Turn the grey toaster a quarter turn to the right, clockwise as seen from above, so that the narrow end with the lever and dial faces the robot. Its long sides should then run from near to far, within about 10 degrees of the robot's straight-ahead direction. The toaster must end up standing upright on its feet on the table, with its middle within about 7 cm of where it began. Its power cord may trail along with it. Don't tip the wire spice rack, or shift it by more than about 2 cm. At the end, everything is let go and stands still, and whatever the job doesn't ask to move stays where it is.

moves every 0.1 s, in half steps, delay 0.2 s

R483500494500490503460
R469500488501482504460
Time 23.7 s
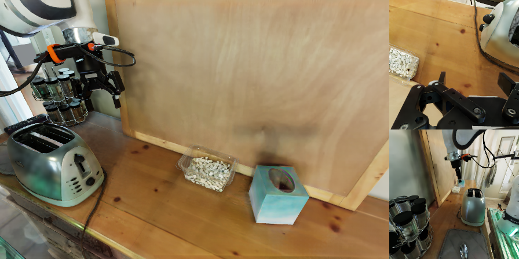C534 R434576377520594473403524511088e360489294

R445500477503466509460
R426498468505456511460
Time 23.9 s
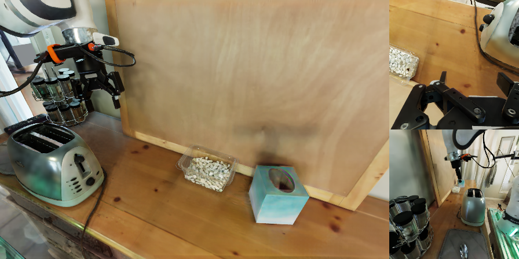C534 R433577377520594473403523508076e360489293

R413496464508450514468
R411496461512448516477
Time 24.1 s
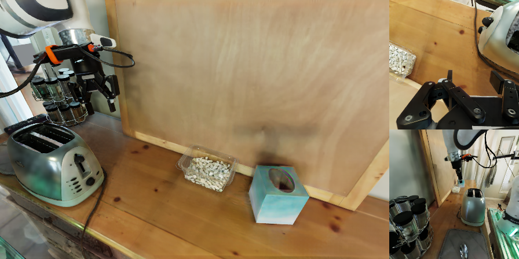C534 R430577376520594474402521498057e358490290

R412498459512446516486
R416502461512444516495
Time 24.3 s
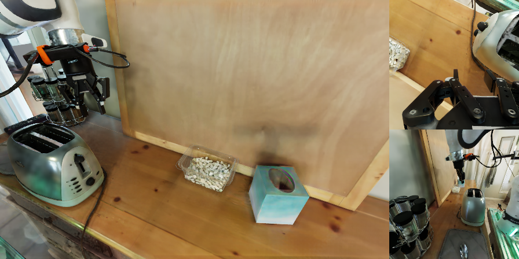C534 R423577374520595477402517486039e356491284

R419506464511444517500
R422508467512444519500
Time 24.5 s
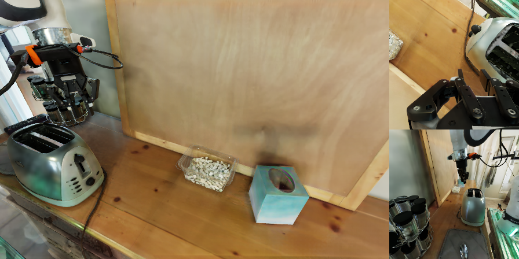C534 R418577371519596481405513473034e353492277

R424508469512444519500
R429508471512444519500
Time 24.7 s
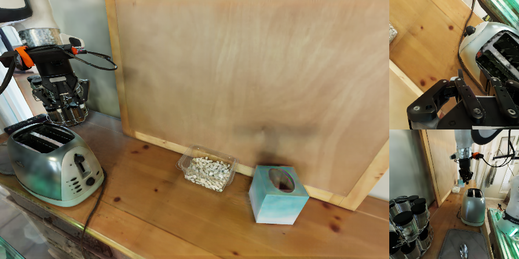C534 R412578369517597484409510461034e352494271

R431506474512446519500
R436506475511448517500
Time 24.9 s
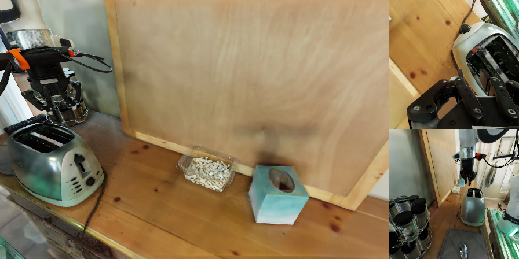C534 R408578367515598487414507449034e352497265

R452504482510460513500
R457504483508462514500
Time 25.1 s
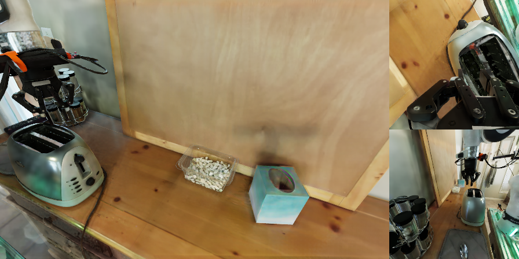C534 R404579365513599491422505438034e352499260

R461504485507464513500
R462504486507466513500
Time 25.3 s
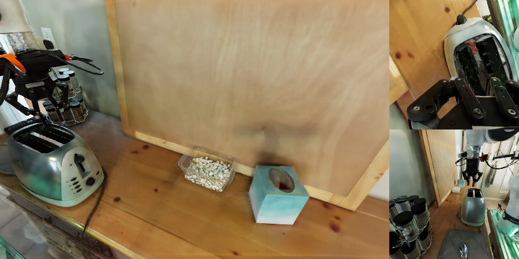C534 R401579364512599493428504431034e353501256

R469502488505476511500
R472500488505476511500
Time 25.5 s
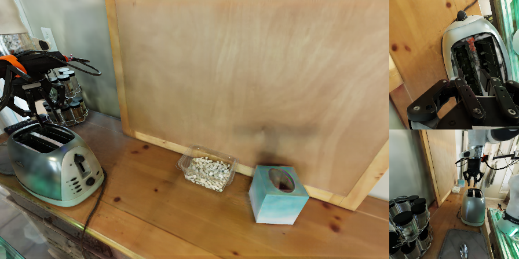C534 R399580364510599495434503425034e354503253

R472500488504474513500
R472500488504470513500
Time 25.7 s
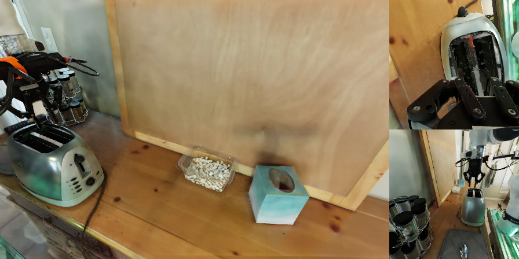C534 R398580363509600496438502422034e354504251

R472500488504474513500
R473498489504470513500
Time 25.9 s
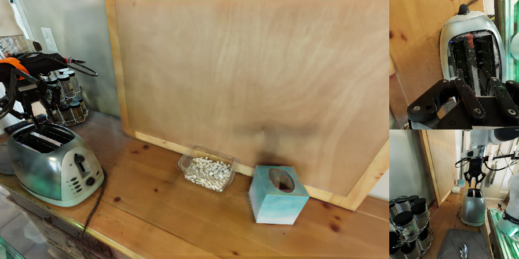C534 R397580363507600497443502418034e355505250

R475498488505466514500
R479498489504474513500
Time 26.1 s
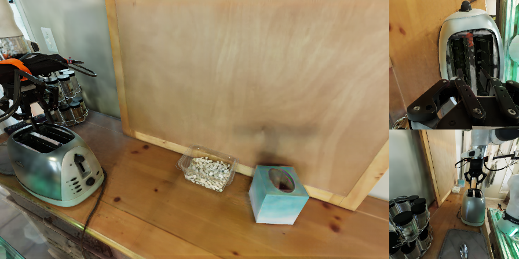C534 R395581362505600498449501414034e356506249

R482498492504484510500
R486498494501492507500
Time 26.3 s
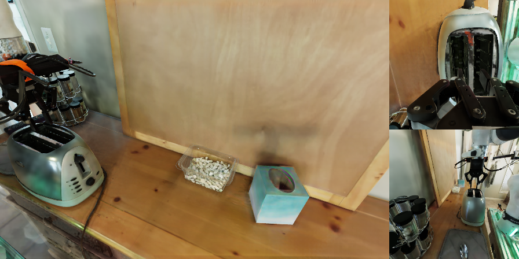C534 R395581362503600499455500411034e358507248

R487496495503496506500
R487496495501496504500
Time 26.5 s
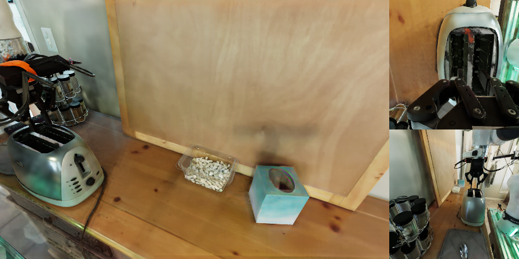C534 R394581362502600499457501410034e358507247

R489496494501496504500
R490496495
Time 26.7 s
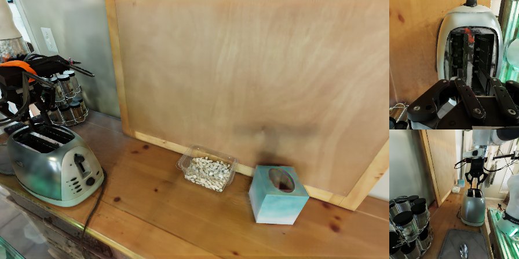C534 R394581362502600500458500409034e358507247

R493498496
R496498498
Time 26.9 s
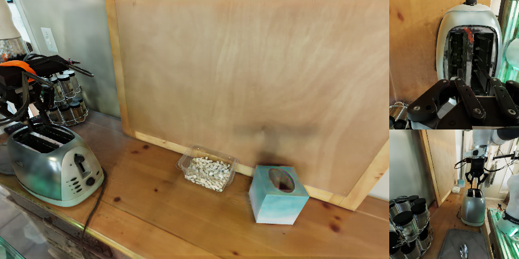C534 R393580361501600500458500409034e358508246

hold
hold
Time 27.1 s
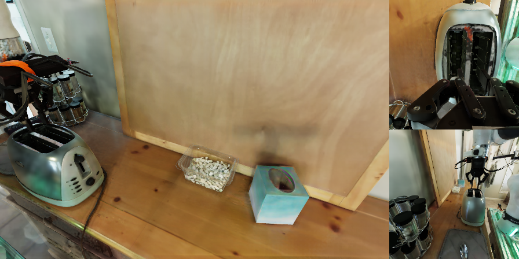C534 R393580361500600500459500409034e359508246

hold
hold
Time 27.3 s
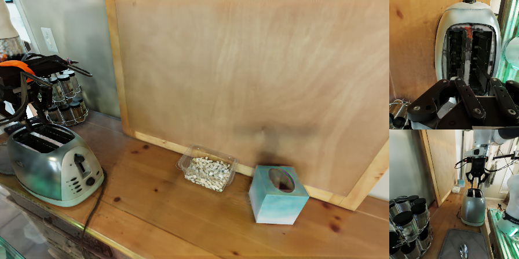C534 R393580361500600500459500409034e359508245

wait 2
R503516500
R504530499
R506546500
R508556503501502499500
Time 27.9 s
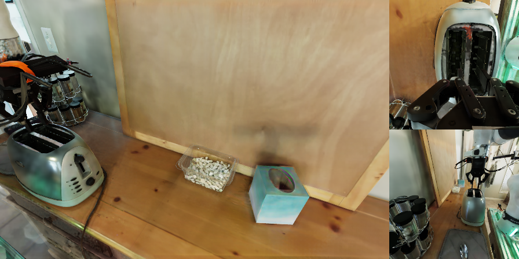C534 R392581361500600499459499409034e359508245

R511544506
R514542506
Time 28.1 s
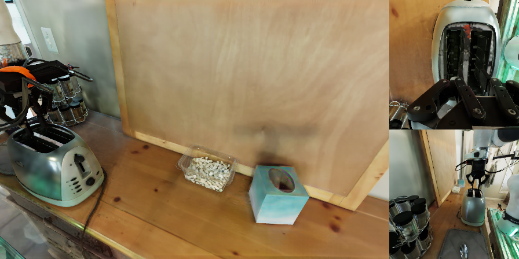C534 R392585360499600499459499409034e359508245

R517538506
R520530506
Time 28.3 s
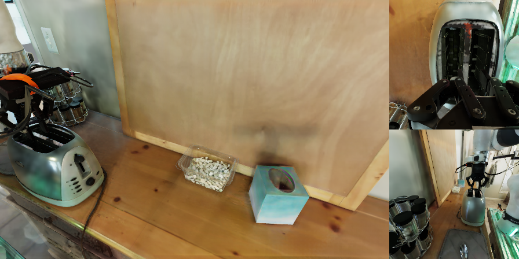C534 R391588360498600499459498409034e359508245

R521530505500502494500
R523528503500502494500
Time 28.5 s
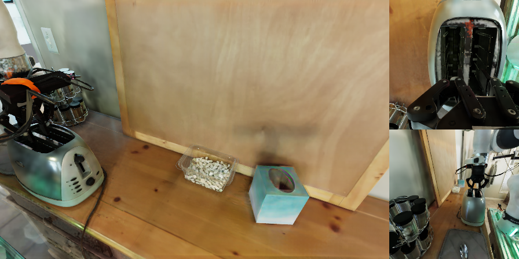C534 R391590360497600500459499409034e359508245

R524528505502502493500
R524524505502502493500
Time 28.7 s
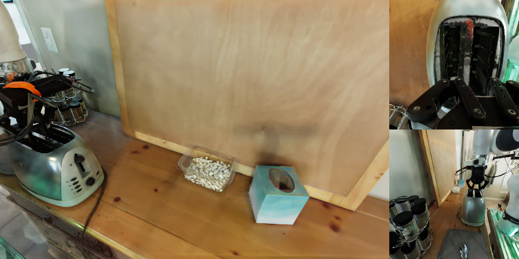C534 R390592360497600499459498409034e359508246

R524524505502502493500
R523524503502502493500
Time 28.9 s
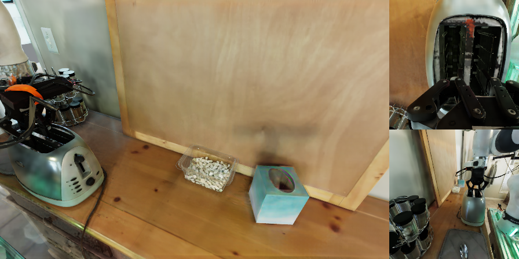C534 R390593360497600500459498409034e360508246

R523526503500502492500
R524520502500502492500
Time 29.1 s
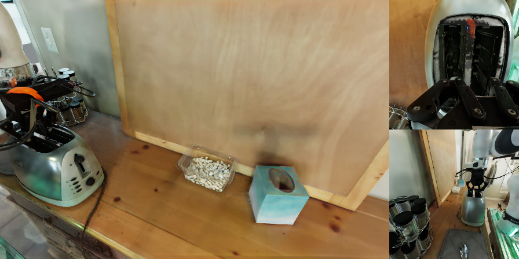C534 R390594360497600500459498409034e360508246

R525514504500502492500
R524508505502502493500
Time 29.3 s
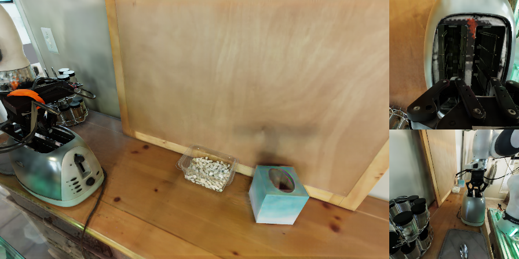C534 R390596360497600499459498409034e360507246

R524506505502502493500
R524506505502502493500
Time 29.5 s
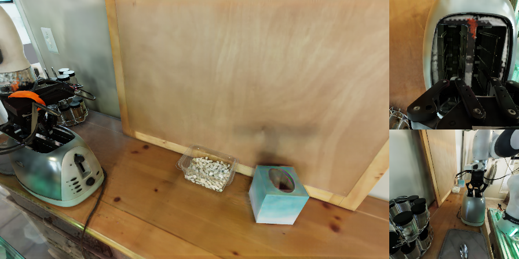C534 R390596360497600499459498409034e360507247

R524506505502502493500
R520506503500502494500
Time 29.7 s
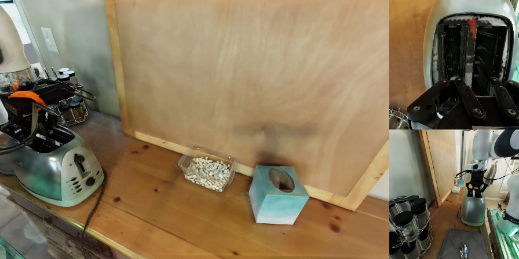C534 R391596361497600500459499409034e359507247

R513504502
R506502500
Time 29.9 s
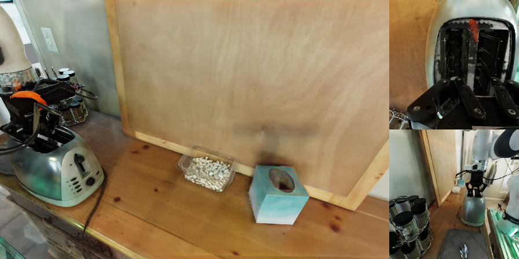C534 R393597361499600500458500409034e359507247

hold
hold
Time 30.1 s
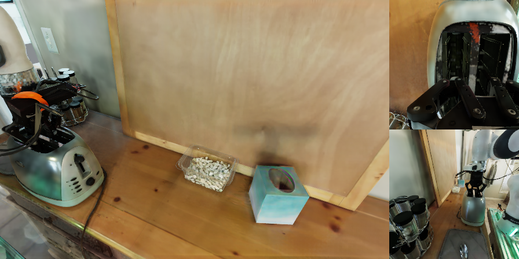C534 R393597361500600500458500409034e359506248

hold
hold
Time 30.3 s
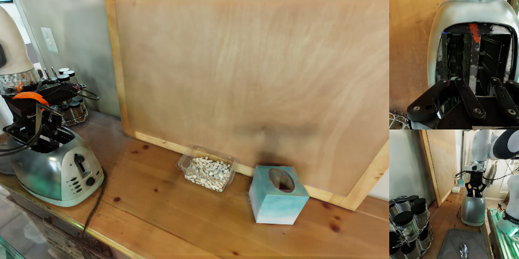C534 R393597361500600500458500409034e359506248

R499498501500500500466
R499498501500500500466
R499498501500500500470
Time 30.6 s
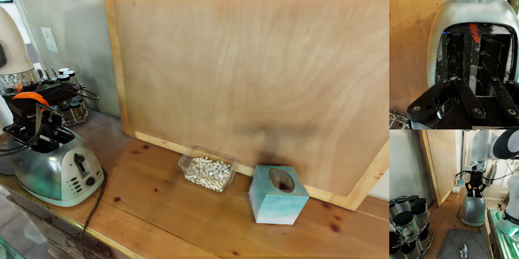C534 R393597361500600500458500409026e359506248

R499498501500500500479
R499498499500500500487
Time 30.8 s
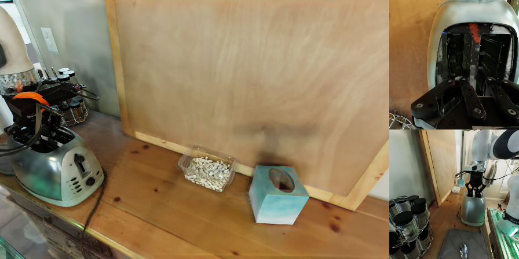C534 R394597361500600500458500409014e359506248

R499498499500500500487
R499498499500500500487
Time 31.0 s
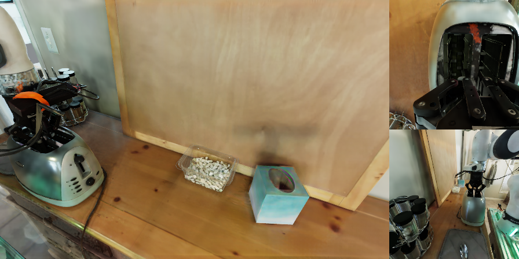C534 R394597361500600500458500409014e359506248

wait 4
R499486499
R499472499
R499472499
R499472499
R499472499
R499472499
R499472501
R501474507
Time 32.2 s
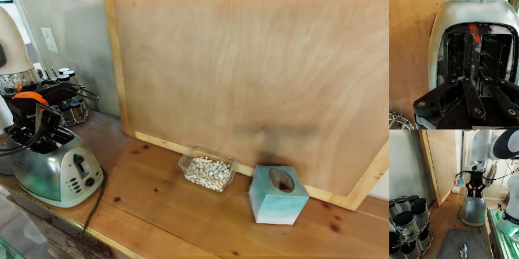C534 R393597360500600498458498409014e359506248

R501476513
R501484513
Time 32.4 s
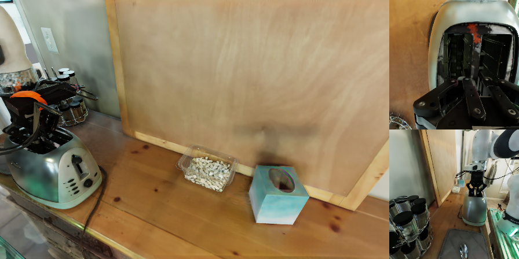C534 R393596359500600498459498409014e359507247

R498492510
R497500506
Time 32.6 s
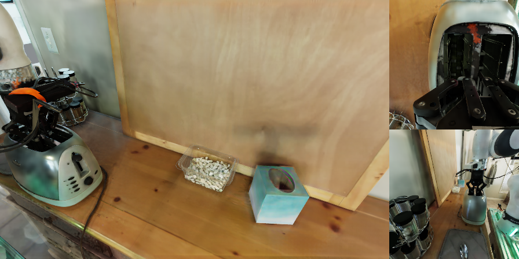C534 R394594360501600500458500409014e358507247

R496504504
R497504503
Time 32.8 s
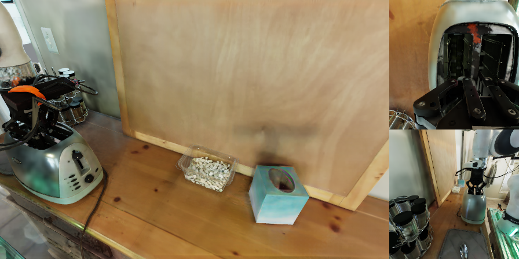C534 R394593361500600500458500409014e358508246

R499504501
R499504501
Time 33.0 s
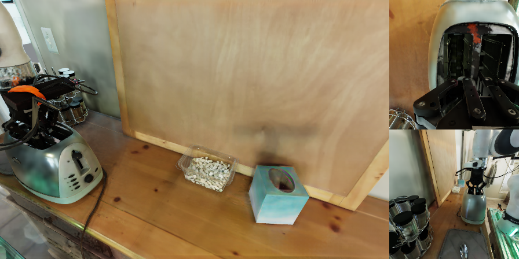C534 R393593361500600500458500409014e359508246

R501504501
R501504501
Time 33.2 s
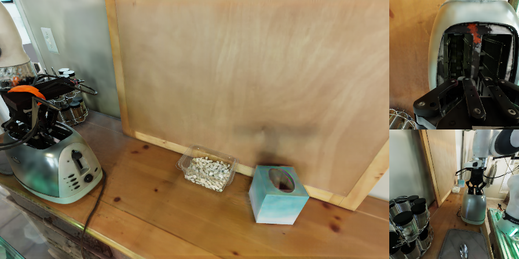C534 R393593361500600500458500409014e359507246

R501504501
hold
hold
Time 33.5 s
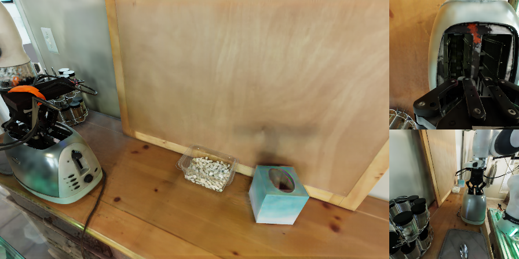C534 R393593361500600500458500409014e359507247

hold
hold
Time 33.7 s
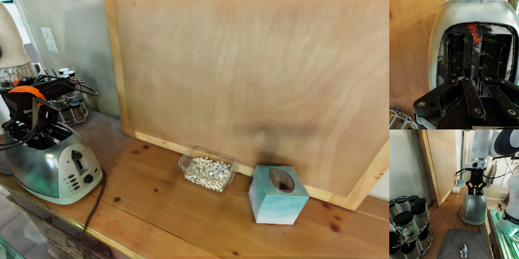C534 R393594361500600500458500409014e359507247

hold
hold
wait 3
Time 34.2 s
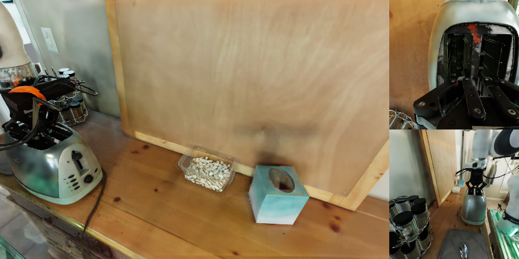C534 R393594361500600500458500409014e359507247

hold
hold
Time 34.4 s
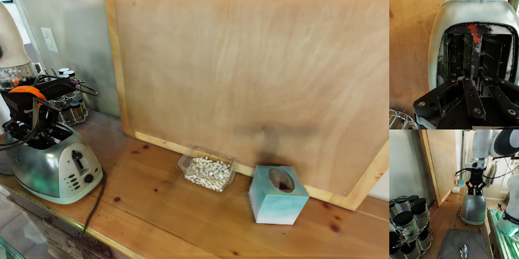C534 R393594361500600500458500409014e359507247

hold
R501500501500510500490
R503500506500520500490
R507500510500534500490
R510500513500544500490
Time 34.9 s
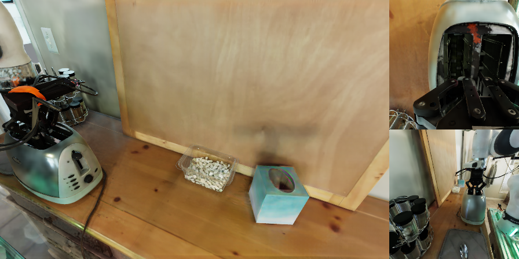C534 R393594361500600500455500411014e359507247

R512500513499550499490
R514498515497554497490
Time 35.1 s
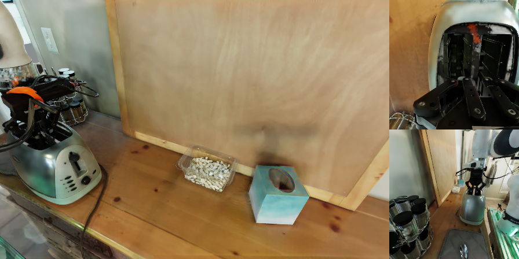C534 R393594362499600501446500416014e358506248

R515498513496554498490
R517496515496556498490
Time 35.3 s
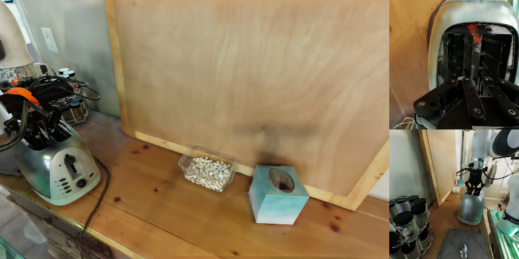C534 R394594363499600501436501423014e357505250

R517496515496556498490
R515498513497556497490
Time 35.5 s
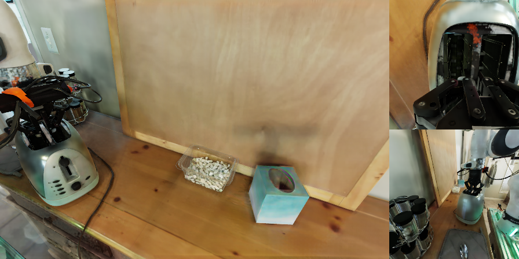C534 R394594364499600501426500433014e356504252

R515498513497556497490
R515498510497556500490
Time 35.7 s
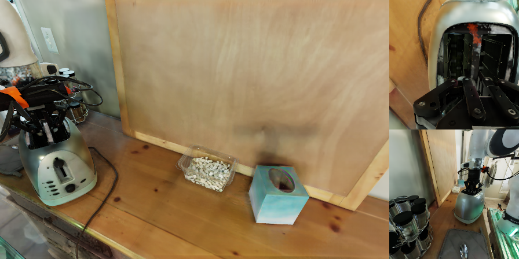C534 R395594366499600501417500444014e354502254

R514498509497556500490
R515498508497556500490
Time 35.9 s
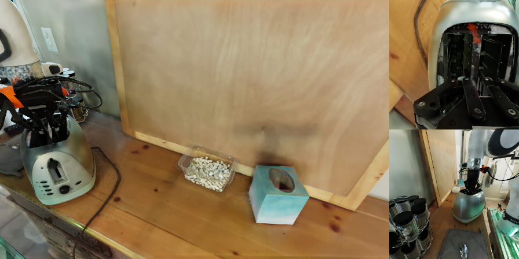C534 R395594367500600501410500456014e353501256

R515498508497556497490
R514498506497556497490
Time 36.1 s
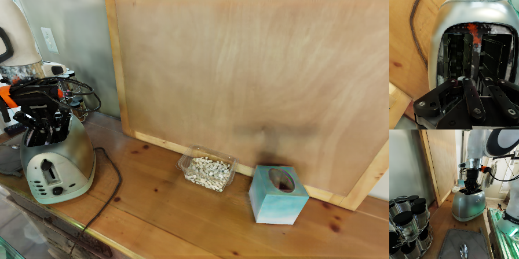C534 R396594368499600501405499469014e352500258

R514498506496556498490
R513498505497556500490
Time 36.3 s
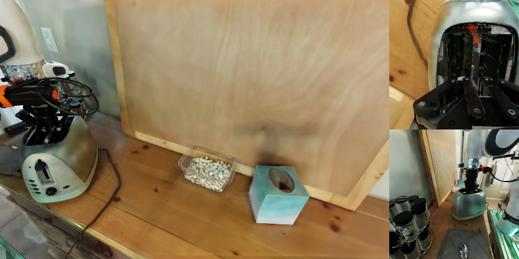C534 R396594369500600501402500483014e351499260

R513498505497556500490
R514498503497556500490
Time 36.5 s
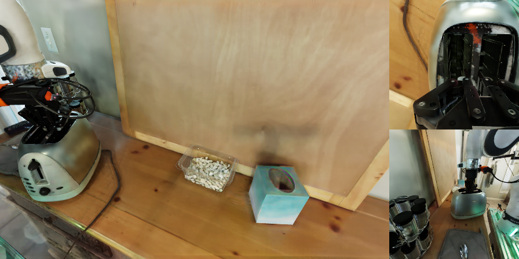C534 R396594370500600501400500496014e349499262

R513498502497556500490
R511498500497558500490
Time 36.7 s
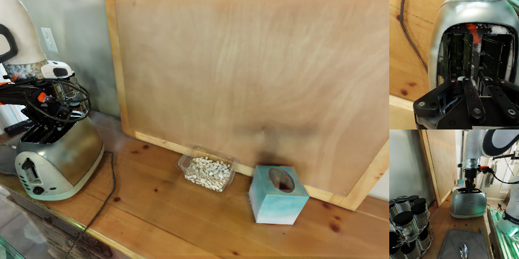C534 R397594370499600501401499510014e348498263

R511498498497552497490
R511498498497548497490
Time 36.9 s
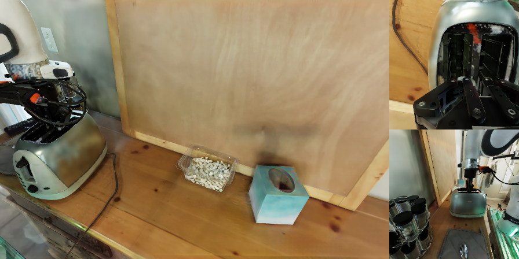C534 R397594371499600501403499524014e347498265

R510506493496532498490
R510512493497520500490
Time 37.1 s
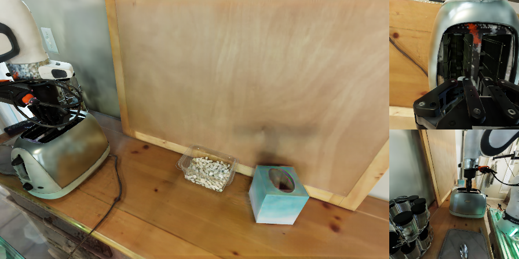C534 R397594372500600501406499535014e346497266

R509516492497510500490
R509520492497506500490
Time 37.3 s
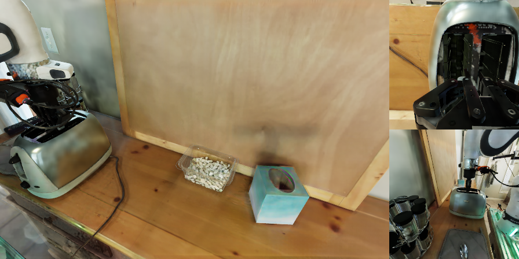C534 R397594372500600501409500541014e346497267

R507522490
R506526486
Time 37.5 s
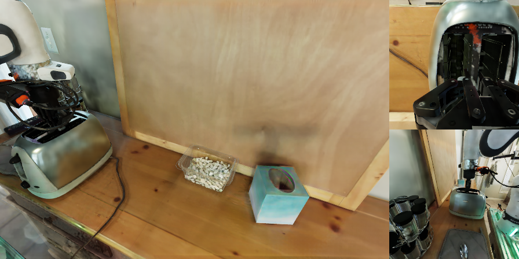C534 R398595372500600501409499542014e346497267

R506520486
R505516485
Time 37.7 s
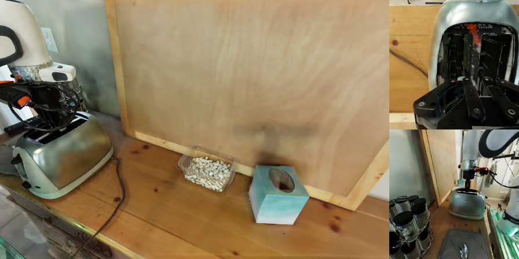C534 R398596373500600501409499542014e346496268

R505510485
R503510483
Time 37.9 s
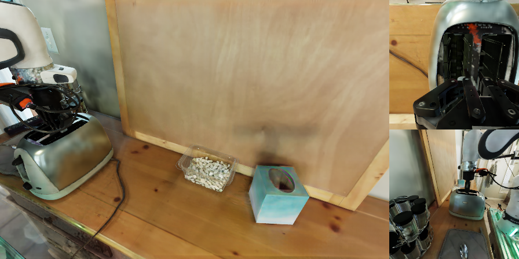C534 R398597373500600501409499542014e347496269

R503510483
R503510483
R503510483
R502510484
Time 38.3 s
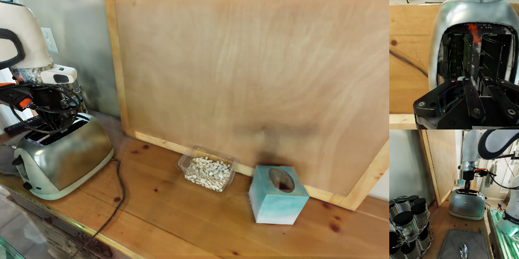C534 R398597373500600501409499542014e346496269

R500508486
R499508484
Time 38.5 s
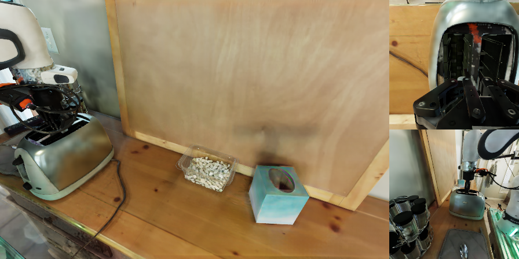C534 R398597373500600501410500543014e346496269

R499508484
R500508486
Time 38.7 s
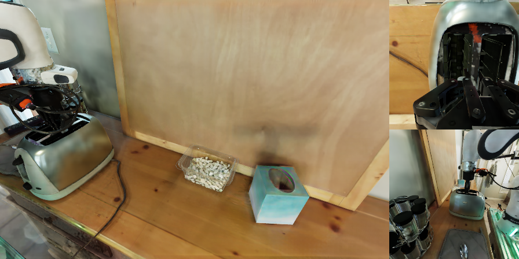C534 R398597372500600501410500543014e346496269

R499510487
R499510487
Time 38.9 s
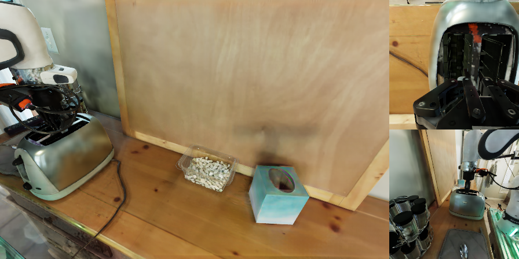C534 R398597372500600501410500543014e345496269

R499510487
R499510487
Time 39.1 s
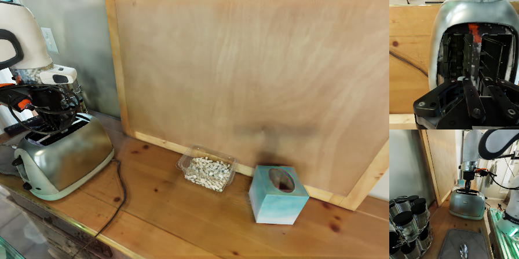C534 R399597372500600502410500544014e345496268

R498510489
R498510489
R498510489496500501519
R498510489496500501519
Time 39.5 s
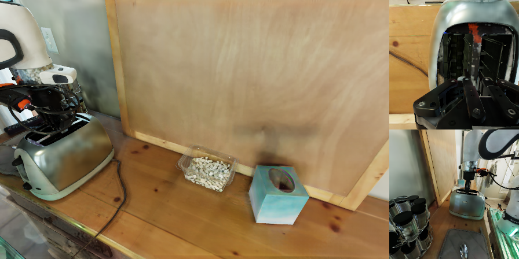C534 R399597372500600502410500544014e345497268

R498510489496500501519
R499510493497498500510
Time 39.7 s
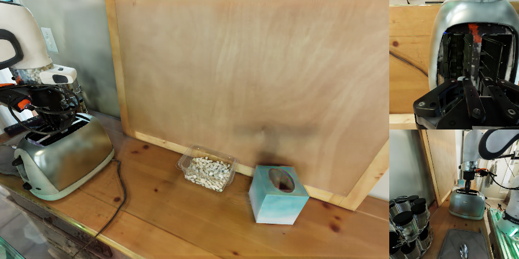C534 R399597372500600501410500544022e345497268

R499508499
R499506501
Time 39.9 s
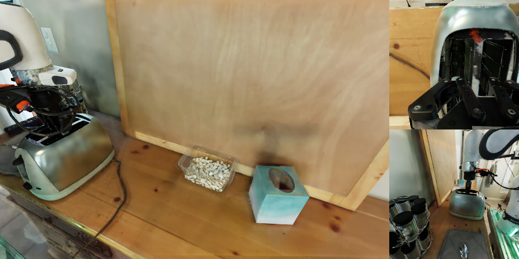C534 R398597370500600501410500544033e344497268

R501502504
R500502506
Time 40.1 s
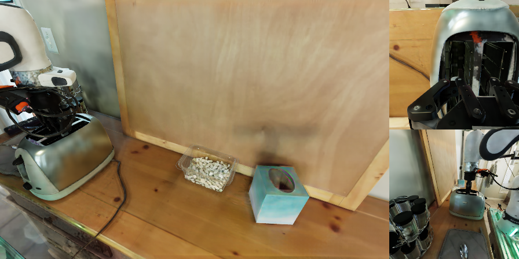C534 R398598370500600500410500544032e344497268

R500502506
R500502506
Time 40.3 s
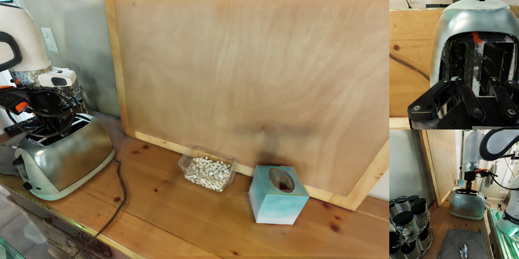C534 R398598370500600500410500544032e344497268

R500502506
R500500506
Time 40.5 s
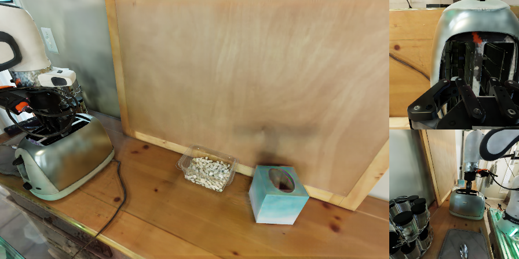C534 R398598370501600500410501543032e344497268

R500482506
R503464506
R501424504
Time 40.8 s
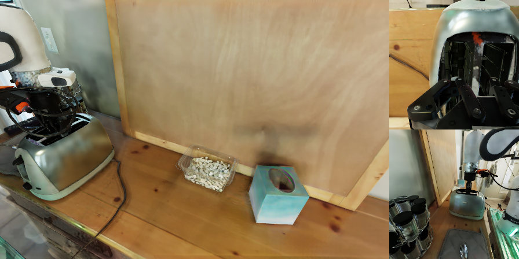C534 R398598370500600500410501543032e345497268

R500390500
R500374497
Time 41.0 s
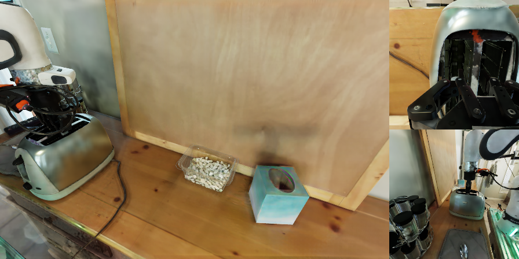C534 R398595371501600500410501543032e345497267

R499370496
R499408493
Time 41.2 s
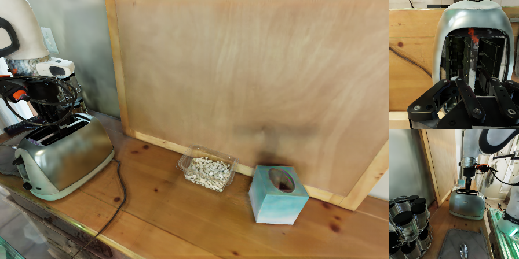C534 R398587371501600500410501543032e344498266

R499446493
R500478492
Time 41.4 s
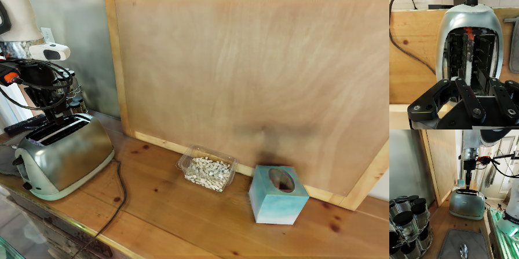C534 R398578372501600500410501543032e343498265

R499494490
R499496490
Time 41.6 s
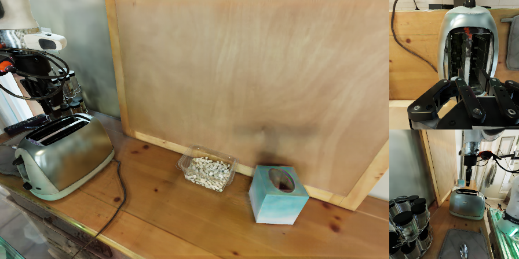C534 R398576372501600501410501543032e343499264

R500496492
R500494494
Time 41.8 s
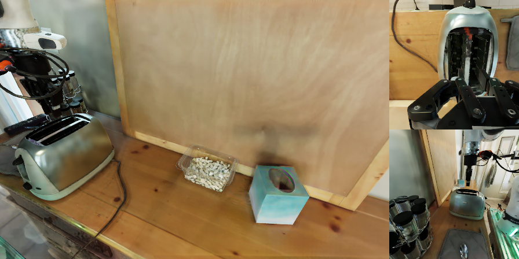C534 R398576371501600500410501543032e343499264

R502494496
R500494497
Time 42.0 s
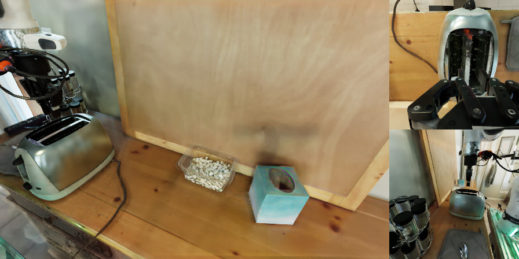C534 R398576371500600500410501543032e343499264

R499496499
hold
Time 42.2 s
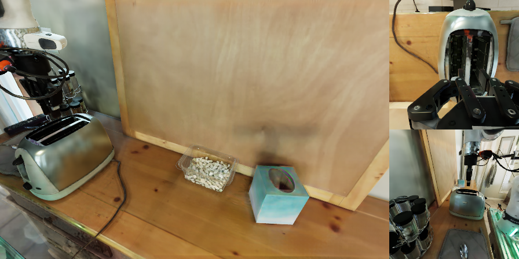C534 R399576371500600500410500543032e343499264

hold
hold
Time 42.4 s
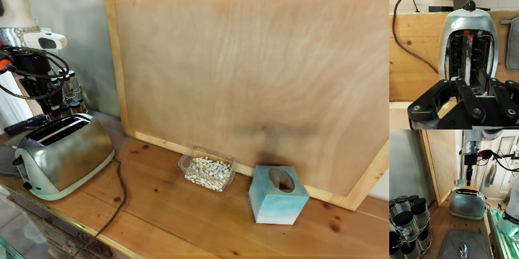C534 R399576371500600500410500543032e343499264

hold
hold
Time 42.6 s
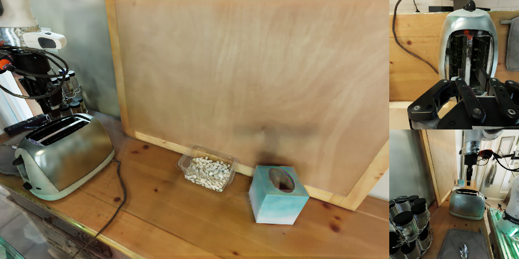C534 R398575371500600500410500543032e343499264

hold
hold
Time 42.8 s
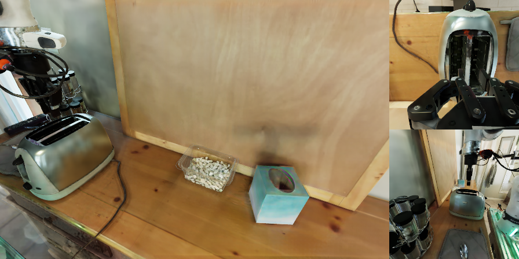C534 R398575371500600500410500543032e343499264

hold
hold
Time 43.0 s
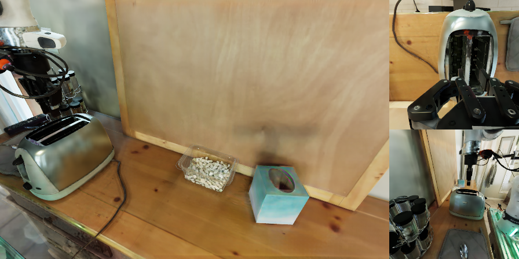C534 R398575371500600500410500543032e343499264

hold
hold
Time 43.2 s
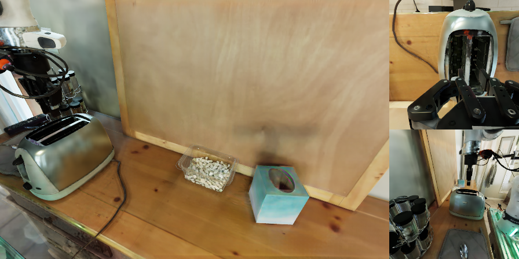C534 R398575371500600500410500543032e343499264

hold
hold
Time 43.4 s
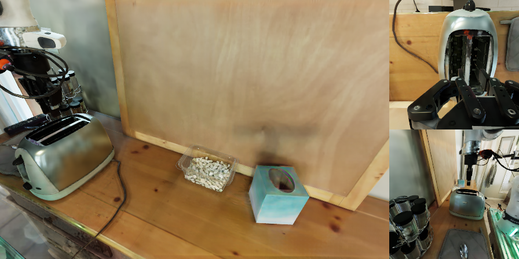C534 R398575371500600500410500543032e343499264

hold
hold
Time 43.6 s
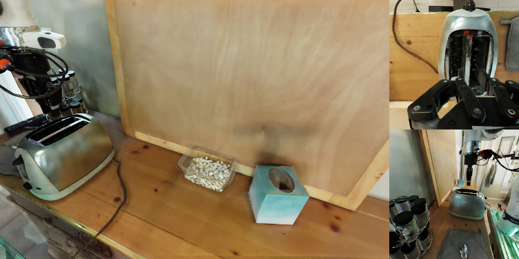C534 R398575371500600500410500543032e343499264

done
